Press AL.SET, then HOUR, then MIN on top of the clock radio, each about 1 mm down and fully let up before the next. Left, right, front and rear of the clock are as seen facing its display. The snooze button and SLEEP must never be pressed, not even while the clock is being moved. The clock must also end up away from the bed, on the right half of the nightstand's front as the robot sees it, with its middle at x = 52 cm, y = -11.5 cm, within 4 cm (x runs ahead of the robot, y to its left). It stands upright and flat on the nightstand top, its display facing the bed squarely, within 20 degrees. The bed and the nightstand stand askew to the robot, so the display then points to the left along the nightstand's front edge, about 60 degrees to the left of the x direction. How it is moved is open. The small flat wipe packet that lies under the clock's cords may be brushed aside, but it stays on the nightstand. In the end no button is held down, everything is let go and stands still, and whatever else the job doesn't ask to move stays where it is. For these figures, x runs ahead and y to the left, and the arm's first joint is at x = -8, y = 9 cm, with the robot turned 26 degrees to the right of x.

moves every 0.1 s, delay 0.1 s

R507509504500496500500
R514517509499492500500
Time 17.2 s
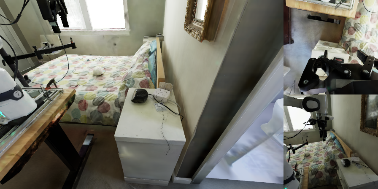C535 R418517386495599510487489599085e303448362

R527532516499486499500
R536543522498481499500
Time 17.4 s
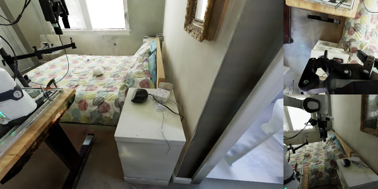C535 R419519387495599510484489598085e305447362

R545555526497476500500
R551562529496473500500
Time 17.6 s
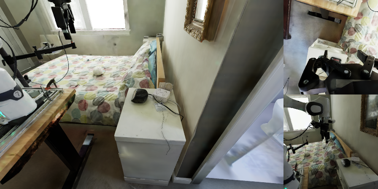C535 R424525390495599509476490596085e310445362

R556565530496471500500
R559564531496470500500
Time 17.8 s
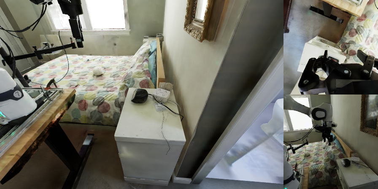C535 R430534395494600507463491593085e320443363

R561562532496470500500
R563561533497470500500
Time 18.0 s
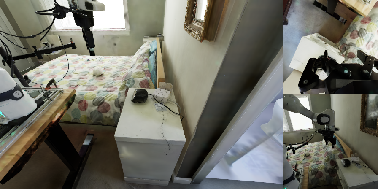C535 R437544399493600504450493587085e332442365

R563561534497470500500
R564562534497470499500
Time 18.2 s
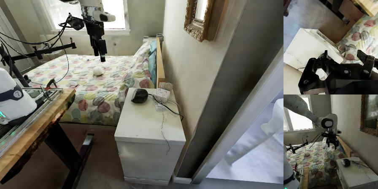C535 R445554404493600501438495579085e344442368

R564562534497470499500
R564563535497470499500
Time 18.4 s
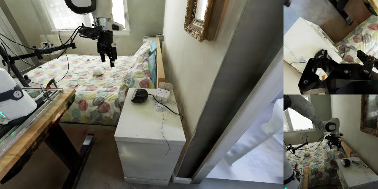C535 R453563408493600499428496569085e356445371

R565563535497470500500
R565564536497470500500
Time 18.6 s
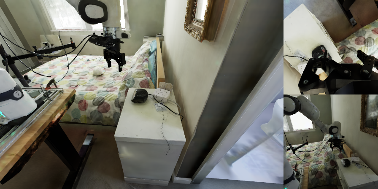C535 R460572413494600496418497558085e367450374

R563561534498472499500
R560557533498474499500
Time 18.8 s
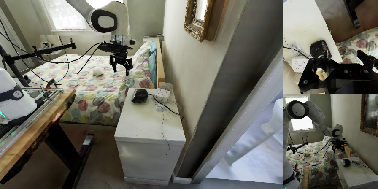C535 R468582417494600494411498545085e378456378

R554549529498477499500
R549542526498479499500
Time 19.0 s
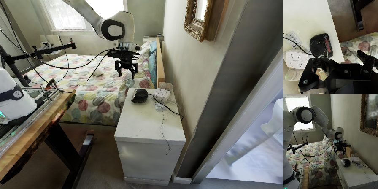C535 R475590421495600492406498534085e386463381

R542533521499483499500
R535526517499486499500
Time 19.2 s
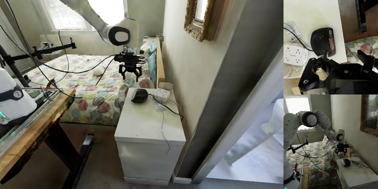C535 R480597425496599491403499525085e392469383

R528518512499489499500
R522512509499491499500
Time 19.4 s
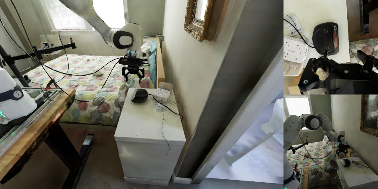C535 R484601427497599490402499519085e396474385

R515506506499494499500
R511501504499496499500
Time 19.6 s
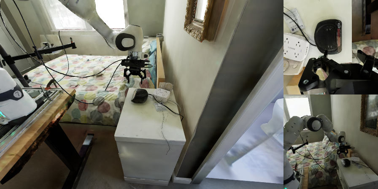C535 R487603428498600490401499516085e398477386

R508499502499497500500
R506498501499497500500
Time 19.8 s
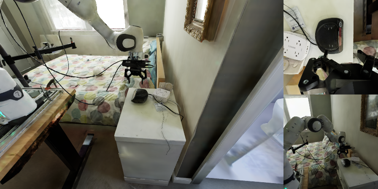C535 R488604429498600490401500515085e398478386

R505498501499497500500
R504499500499497500500
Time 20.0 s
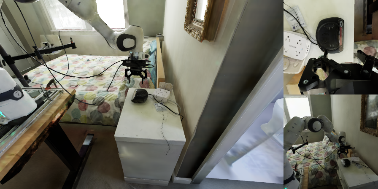C535 R488604429498600490401500515085e398478386

R503499500
hold
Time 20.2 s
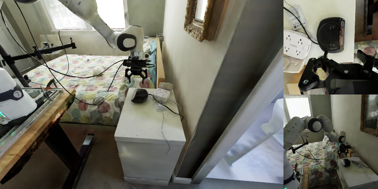C535 R489604429499600490401500514085e399478386

hold
hold
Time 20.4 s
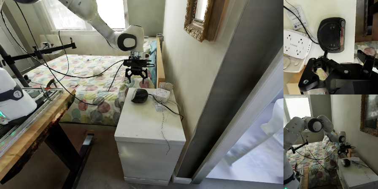C535 R489604429499599490401500513085e399479386

hold
hold
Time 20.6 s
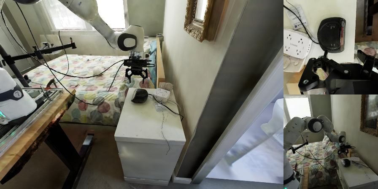C535 R489604429499599490401500513085e399479386

hold
R498509499
R496519499
R496526498
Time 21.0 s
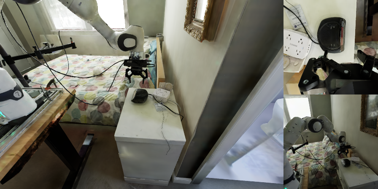C535 R489604429498599489401500512085e399479386

R498528499
R501522500
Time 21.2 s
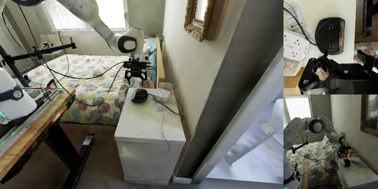C535 R488608429497599489401498512085e400481387

R503518501
R505514500501501497500
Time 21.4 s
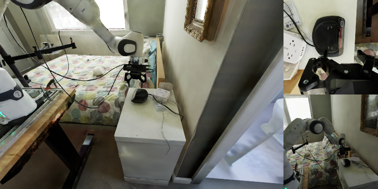C535 R487612429496599489401497511085e401482387

R506512500501501497500
R507511500501501497500
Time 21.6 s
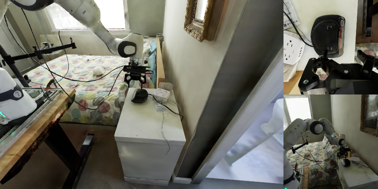C535 R486614429496599489401497511085e401483387

R507511500501502497500
R507512500501502497500
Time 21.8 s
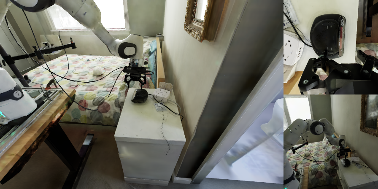C535 R486615429496599489401497511085e402484387

R507512499501502497500
R506511499501502497500
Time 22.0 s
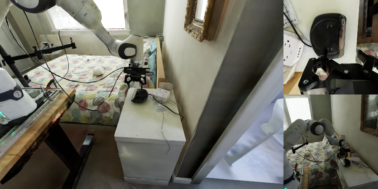C535 R487616429496599489401497511085e402485387

R505511499501502497500
R505511498501502497500
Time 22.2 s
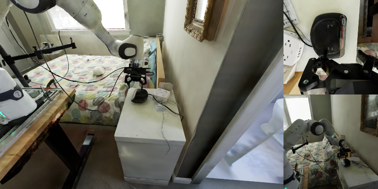C535 R487616429496599489401497511085e402485387

R505511498501502497500
R504511498500502497500
R504511498500502497500
R504511498500502497500
R504511498501502497500
R504511498501502497500
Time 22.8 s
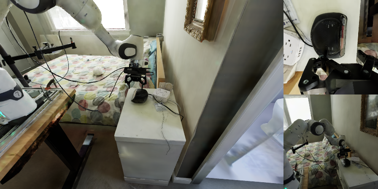C535 R487616429496599489401498511085e402485387

R503498497501502497500
R503484496501502498500
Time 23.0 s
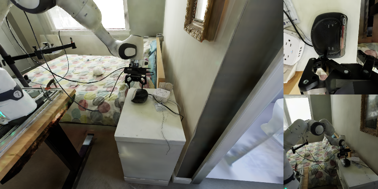C535 R487616429497599489401498511085e402485387

R499477483506502498500
R497471470510502497500
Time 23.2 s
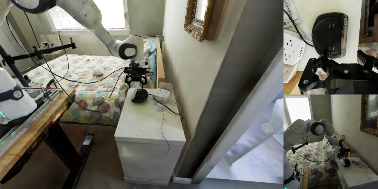C535 R488615429498599489401499511085e402485387

R493472468511502498500
R487478460515501498500
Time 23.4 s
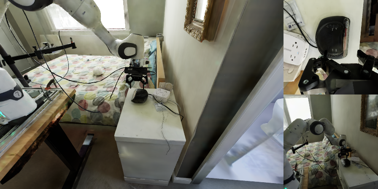C535 R490613425499600493401500512085e402483384

R482484461516500499500
R480488465516500499500
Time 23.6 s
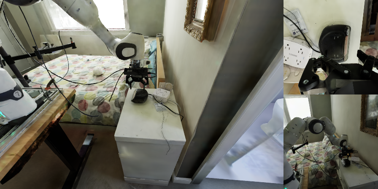C535 R491611419500600499401500513085e401479379

R481496472513500499500
R483501481510500498500
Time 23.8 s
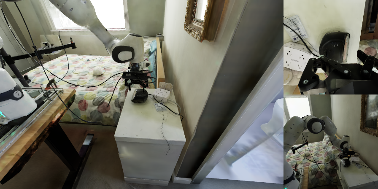C535 R489611413500600506401499513085e401477373

R485502491507500498500
R487503499505500498500
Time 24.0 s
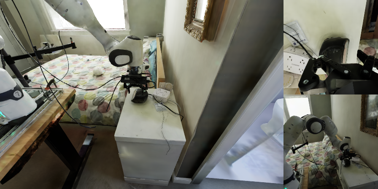C535 R488612409500600510401499513085e400476369

R490503503504500499500
R492503504504500499500
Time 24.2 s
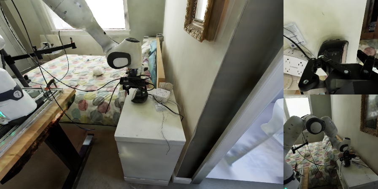C535 R487614409501599511401499513085e400476368

R494504503503500499500
R496505502503500499500
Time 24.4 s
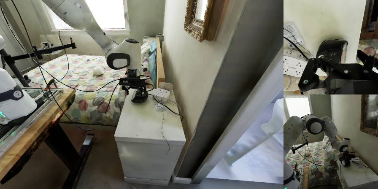C535 R486615409500599511401499512085e401477368

R496506502503500499500
R497507501503500499500
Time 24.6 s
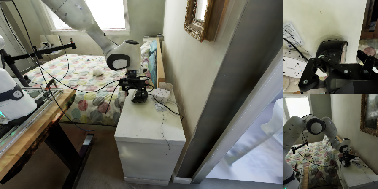C535 R486616409500599511401499512085e401477368

R497506501
R496506501
R496506501
R496506501
R496506501
R496506501
R496506501
R496506501
R496506501
R496494501
R495481501
R486476500
R478472499
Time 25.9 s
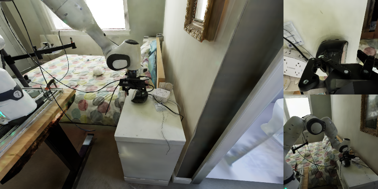C535 R487615410501599512401500512085e401477368

R476475497
R475487496
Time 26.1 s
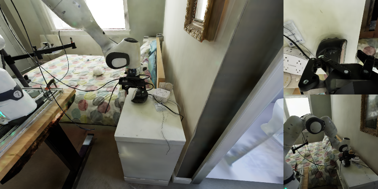C535 R486613410501599512401500512085e400475368

R477497496
R481501497
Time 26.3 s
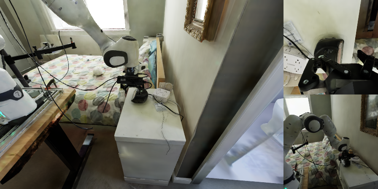C535 R483612410501599512401499512085e398473367

R486503498
R491503498
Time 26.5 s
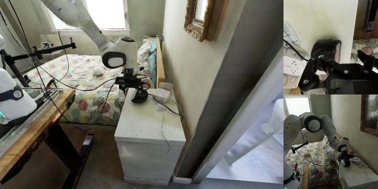C535 R481613410500599512401499512085e398473367

R494504498
R496505497
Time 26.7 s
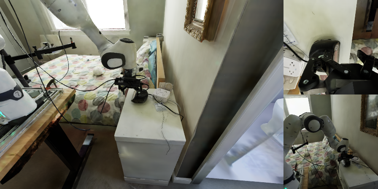C535 R480614410500599512401498512085e398473367

R497506497
R498507497
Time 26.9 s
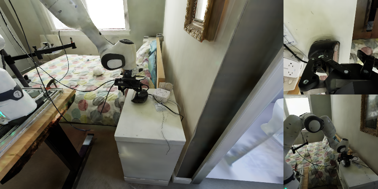C535 R480615410500599513401498512085e398474367

R498506497
R498505497
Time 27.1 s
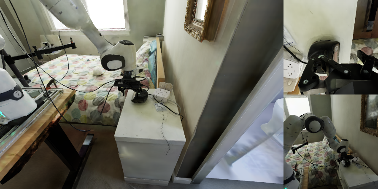C535 R480616410500599513401498512085e399474367

R498505497
R498505497
R498505497
R498505497
R498505497
R498505497
R498505497
R498492497
R498478497
R502470508499494498500
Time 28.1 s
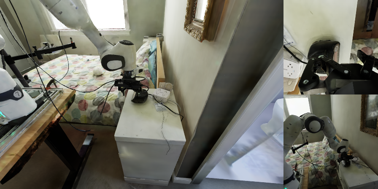C535 R480616410500599513401499512085e399474367

R506463520497488498500
R508468532495485499500
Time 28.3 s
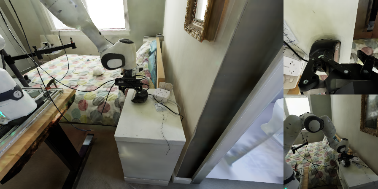C535 R481613411501599513400500509085e398473368

R511477540495484500500
R513487544495485500500
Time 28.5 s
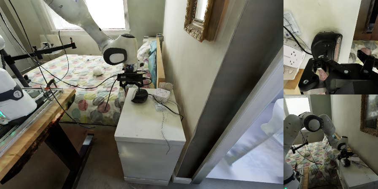C535 R482609416501599511400501502085e397472370

R511494532496489500500
R513505531496489500500
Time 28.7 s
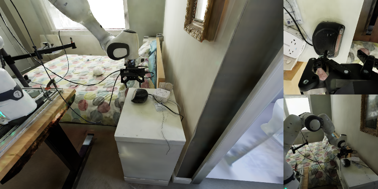C535 R484606423501600508400501494085e398473373

R515512530496488500500
R518514532496487500500
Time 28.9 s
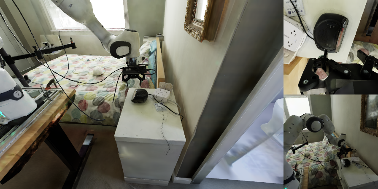C535 R485607428501600507401501489085e399475376

R517523529495485500500
R515528523494483500500
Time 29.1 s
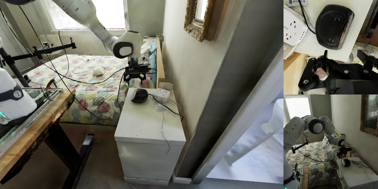C535 R487610433500600505402501482085e401479379

R512524514495487500500
R510524506496492500500
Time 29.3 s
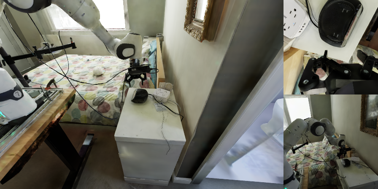C535 R488614437500600502403501474085e403484382

R508521500498496500500
R507518497
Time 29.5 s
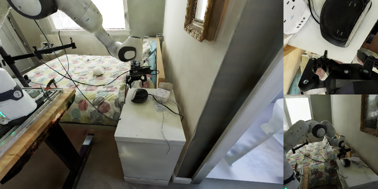C535 R488618438500600501404500471085e405488384

R506514497
R506511498
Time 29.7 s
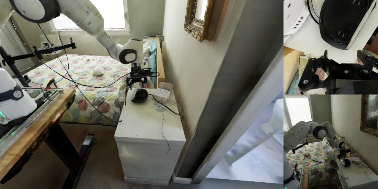C535 R489622438499600500405499470085e406490384

R506508498
R506507498
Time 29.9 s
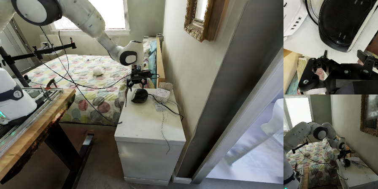C535 R489624437498600500405499470085e407492384

R506506498
R506506498
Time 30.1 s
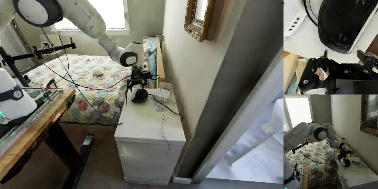C535 R489625437498600500405498470085e407493384

R507506498
R507504499
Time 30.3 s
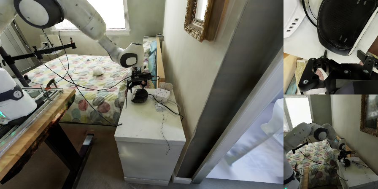C535 R489627436498600500405498470085e407494384

R507501500
R506499501
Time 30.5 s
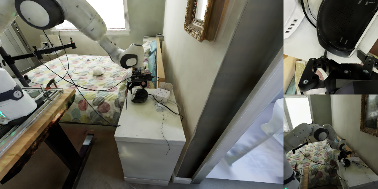C535 R489628436498600500405498470085e408495384

R506497502
R505497502
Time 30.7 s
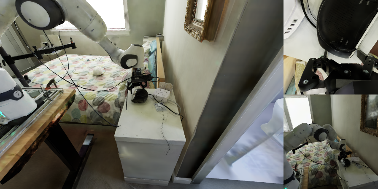C535 R489628436498600500405498470085e408495384

R504497501
R502498500
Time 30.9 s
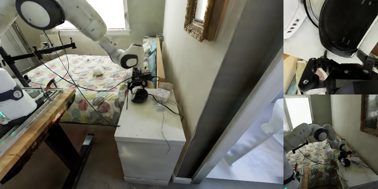C535 R490628436499600500405499470085e408495385

R501498500
R500498499
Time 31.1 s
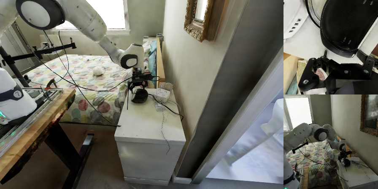C535 R491628436500600500405500469085e408495385

R499498499
R499498500
R498498500
R498498500
R498498500
R498498500
R498499500
R498499500
R498500499
R498500499
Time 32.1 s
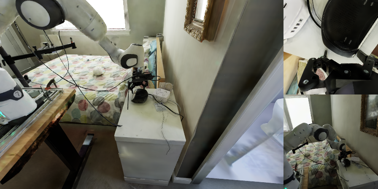C535 R491627436500600500405500469085e408495385

R498500499
R498500499
R498500499
R498500499
R498500499
hold
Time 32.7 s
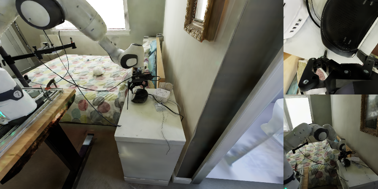C535 R491628436500600500405500469085e408495385

R501499496
R502499493
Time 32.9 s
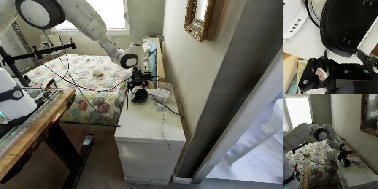C535 R490628436500600500405500469085e408495385

R503500490
R504500488
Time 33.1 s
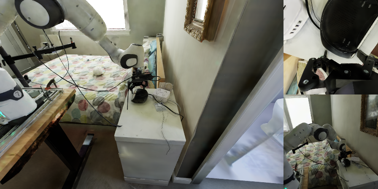C535 R491627435500600500405500469085e407494385

R502500488500502500500
R501500488501503500500
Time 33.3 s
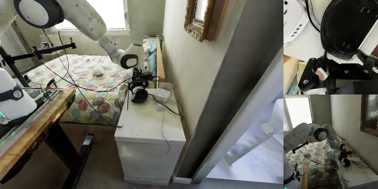C535 R491627433500600499405500469085e407494384

R500499487501505500500
R500498487501507500500
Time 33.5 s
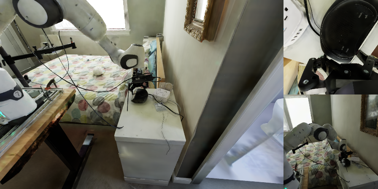C535 R492627432500600499404500470085e407494384

R500498481501510500500
R501499477500513500500
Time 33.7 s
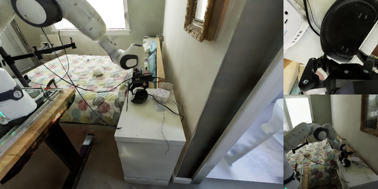C535 R492627431500600500404500472085e407493383

R502499473500517500500
R503499472500519500500
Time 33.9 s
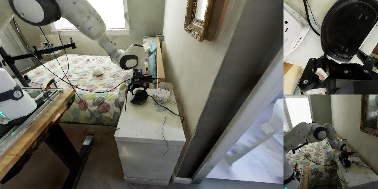C535 R492627428500600500403500477085e407492382

R504500471500522500500
R505501471500523500500
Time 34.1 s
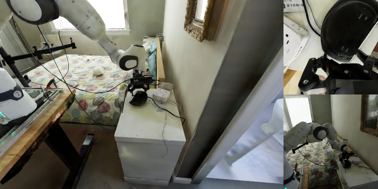C535 R493626424499600500401499486085e407492381

R506501472500525500500
R506502473500525500500
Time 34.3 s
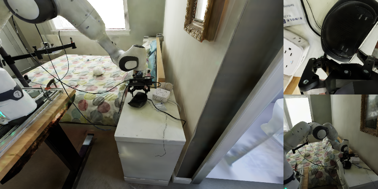C535 R494626420499600500400499497085e407491380

R507502473500526500500
R506504473500527500500
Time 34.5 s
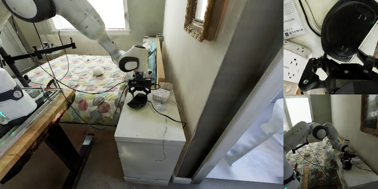C535 R495626417500600500400500508085e407491379

R507504473500527500500
R507504472499527500500
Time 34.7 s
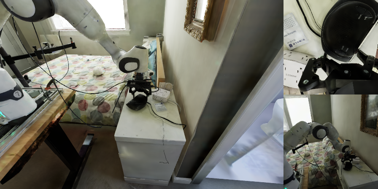C535 R496626413500600501402500521085e407490379

R507505471499527500500
R508505471499528500500
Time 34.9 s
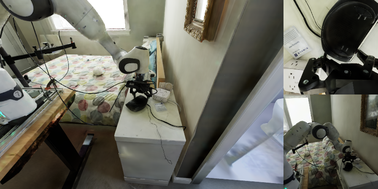C535 R497626410500600500406500533085e407490378

R508505472499528500500
R508505472500528500500
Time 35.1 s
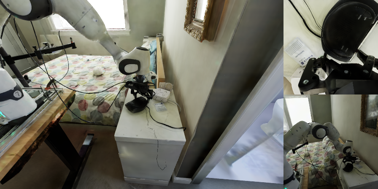C535 R499626406500600500411500545085e407490378

R508505471500528501500
R507506471499528501500
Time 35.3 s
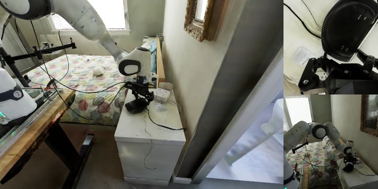C535 R500625402500600501418500557085e407490377

R507506471499527501500
R507506470499527501500
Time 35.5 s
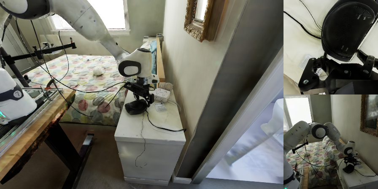C535 R501625398501600501426500567085e407490376

R506507470499527501500
R506507468499527501500
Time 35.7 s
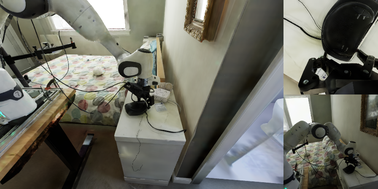C535 R502625394501600501435500576085e407490376

R505508467499527501500
R504509466499526502500
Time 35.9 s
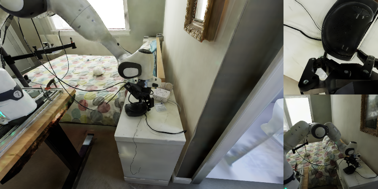C535 R503624391501600501443500582085e407490375

R500500500500500500500
R500500500500500500500
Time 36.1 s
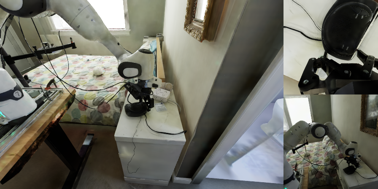C535 R503624389501600501448499586085e407489375

R498500509500495500500
R498502508
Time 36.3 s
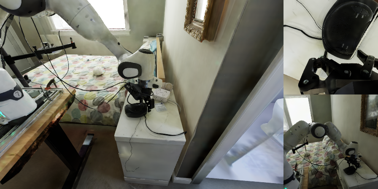C535 R503623389502600502448500585085e407489375

R497503506
R497503505
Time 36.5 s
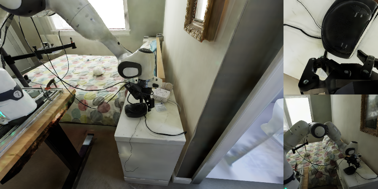C535 R504623389502600502448500585085e407489375

R497503505
R497503505
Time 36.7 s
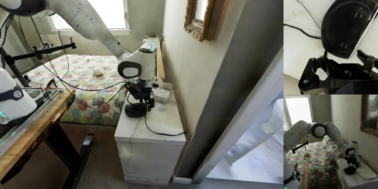C535 R503623389502600502448500585085e407489375

R498503504
R499502502
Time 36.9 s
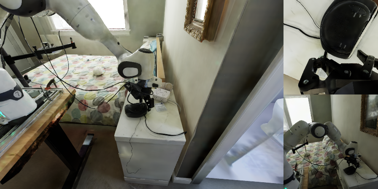C535 R503623390501600501447500585085e407489376

hold
hold
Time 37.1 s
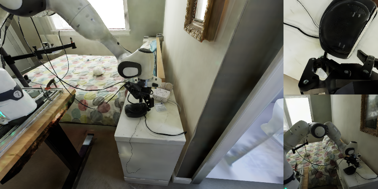C535 R503624391501600501446500584085e407489376

R504504501500502501500
R507506503499503501500
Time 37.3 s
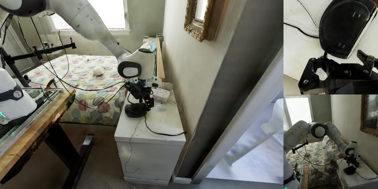C535 R503624391501600501446499584085e407489375

R509507504498503502500
R512509505498504502500
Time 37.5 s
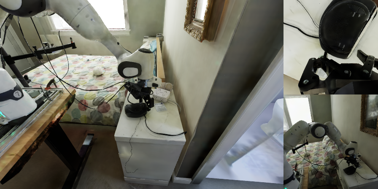C535 R503624391501600502446499584085e407489375

R512509505498503502500
R511511505498503502500
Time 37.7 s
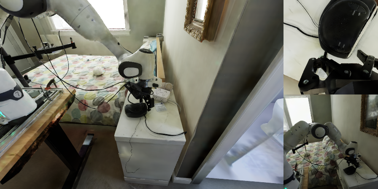C535 R503624391501600501447499585085e408490375

R509513504498502502500
R507513503498502502500
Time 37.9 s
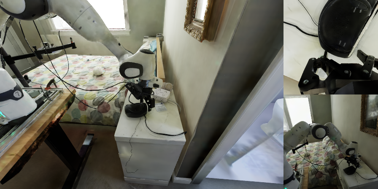C535 R504625391501600501447499585085e408491375

R507511503
R506508503
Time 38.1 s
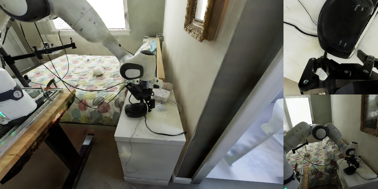C535 R504626392500600501447499585085e409492376

R506505503
R506504503
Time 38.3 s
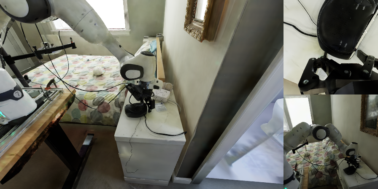C535 R504627392500600501447499585085e409493376

R506503503
R505503502
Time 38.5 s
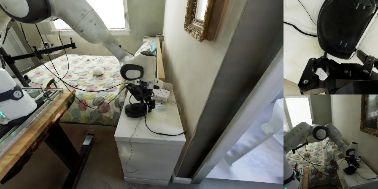C535 R504627392500600501448499585085e409493376

R506503502
R505503500
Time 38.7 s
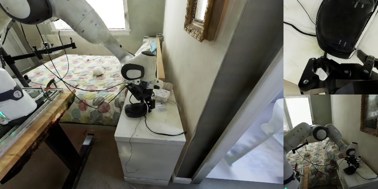C535 R505627392499600501448499586085e409494376

R504502498
R503501497
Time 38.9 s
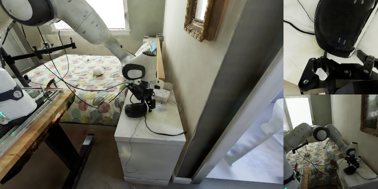C535 R505628393499600500449499586085e409495377

R501499497
hold
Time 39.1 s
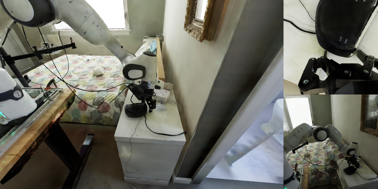C535 R506628393499600500449500586085e410496377

hold
hold
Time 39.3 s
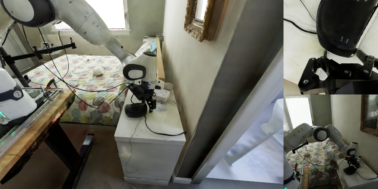C535 R506628392499600499449500586085e410496377

R498499501
R498499501
R498499501
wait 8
R495499498
R492499496
R491499494
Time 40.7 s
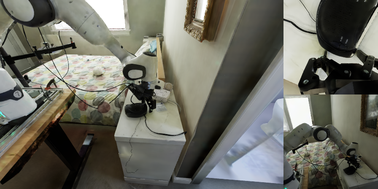C535 R506628392499600499449500586085e410496377

R491499492500502499500
R494498491501505499500
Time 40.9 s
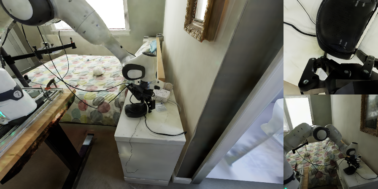C535 R504628392498600499449500586085e409495377

R498497490501507498500
R501497488501511498500
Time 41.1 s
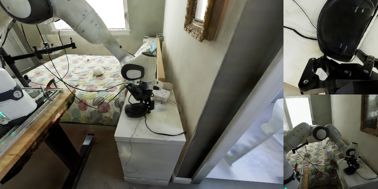C535 R503628390497600498450500587085e409494377

R503497486501514498500
R502498483501517498500
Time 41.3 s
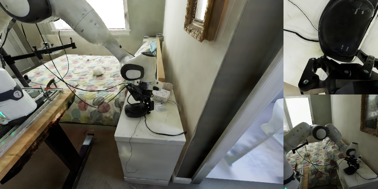C535 R503628389498600498455500589085e409493376

R501500480501518498500
R501501481501516498500
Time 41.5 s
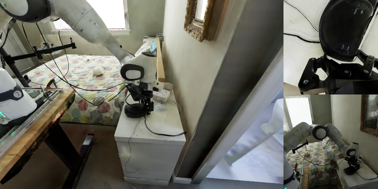C535 R504627387498600499462500593085e409493376

R500501483501513499500
R500501487501510499500
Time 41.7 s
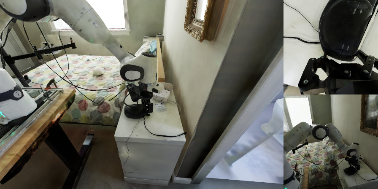C535 R504627384498600499469501595085e409493376

R499502489501508499500
R507501492501505499500
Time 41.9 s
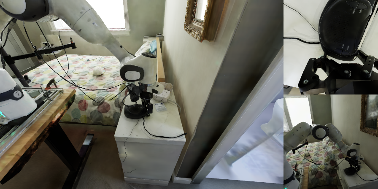C535 R504627383498600499473501596085e409493376

R515500496501504499500
R523498499
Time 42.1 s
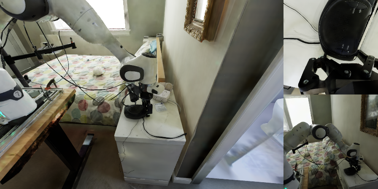C535 R504627383498600499475501597085e409493376

R531496501
R534490503
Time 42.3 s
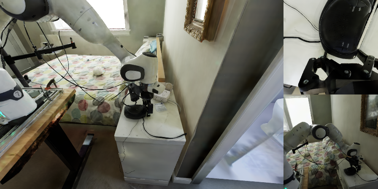C535 R506626383499600499476501597085e409493376

R533486504
R527474504
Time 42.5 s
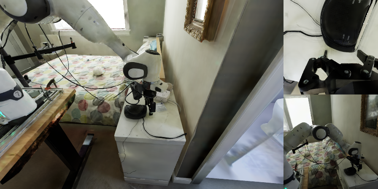C535 R509623383499600499477501597085e409494376

R522463503
R516455502
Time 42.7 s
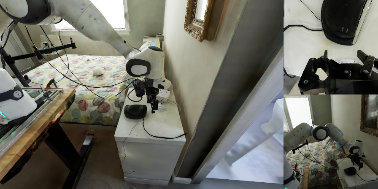C535 R513619384499600499477501597085e409495376

R511449501
R506462500
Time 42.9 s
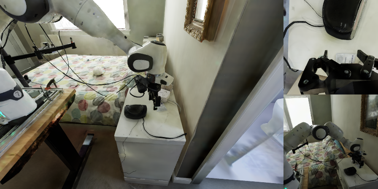C535 R515612384499600499477500597085e409493375

R504478499
R502493498
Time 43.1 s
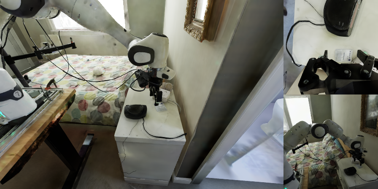C535 R516606385500600500477500597085e408490375

R501502498
R501504498
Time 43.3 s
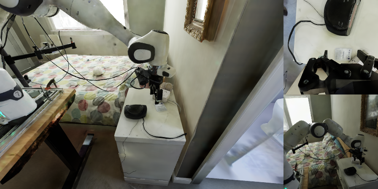C535 R516604385500600500477500597085e407489375

R501504498
R502504498
R502503499
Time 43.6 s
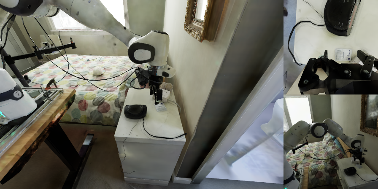C535 R516604384499600500477500597085e407489375

R503502499
R503500500
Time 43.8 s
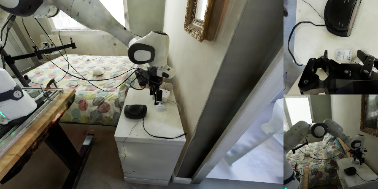C535 R515605384499600500478500597085e407490375

R503499501
R504499501
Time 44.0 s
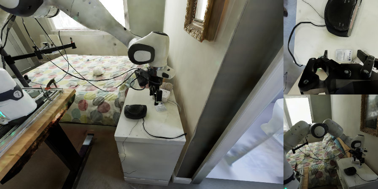C535 R515605384499600500478500597085e407490375

R503499501
R502500501
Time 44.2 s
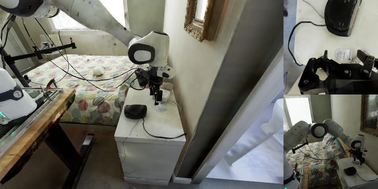C535 R516605384499600500478500597085e407490375

hold
hold
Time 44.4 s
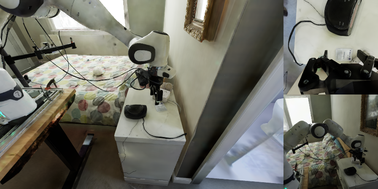C535 R516605384499600500478500597085e408490375

hold
hold
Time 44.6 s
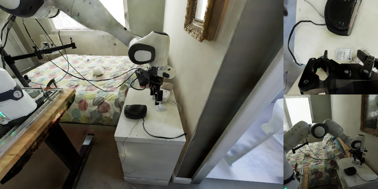C535 R516605384499600500478500597085e408490375

hold
hold
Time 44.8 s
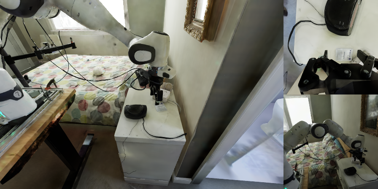C535 R516605384499600500478500597085e408490375

hold
hold
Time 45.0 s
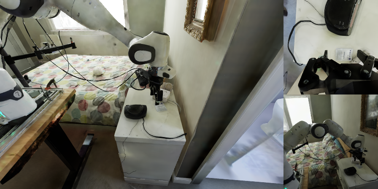C535 R516605384499600500478500597085e408490375

hold
hold
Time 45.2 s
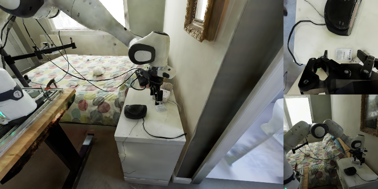C535 R516605384499600500478500597085e408490375

hold
hold
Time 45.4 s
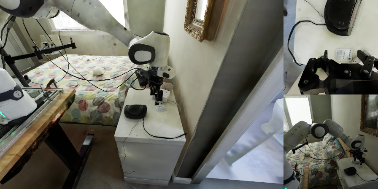C535 R516605384499600500478500597085e408490375

hold
hold
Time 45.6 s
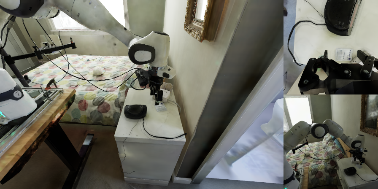C535 R516605384499600500478500597085e408490375

done
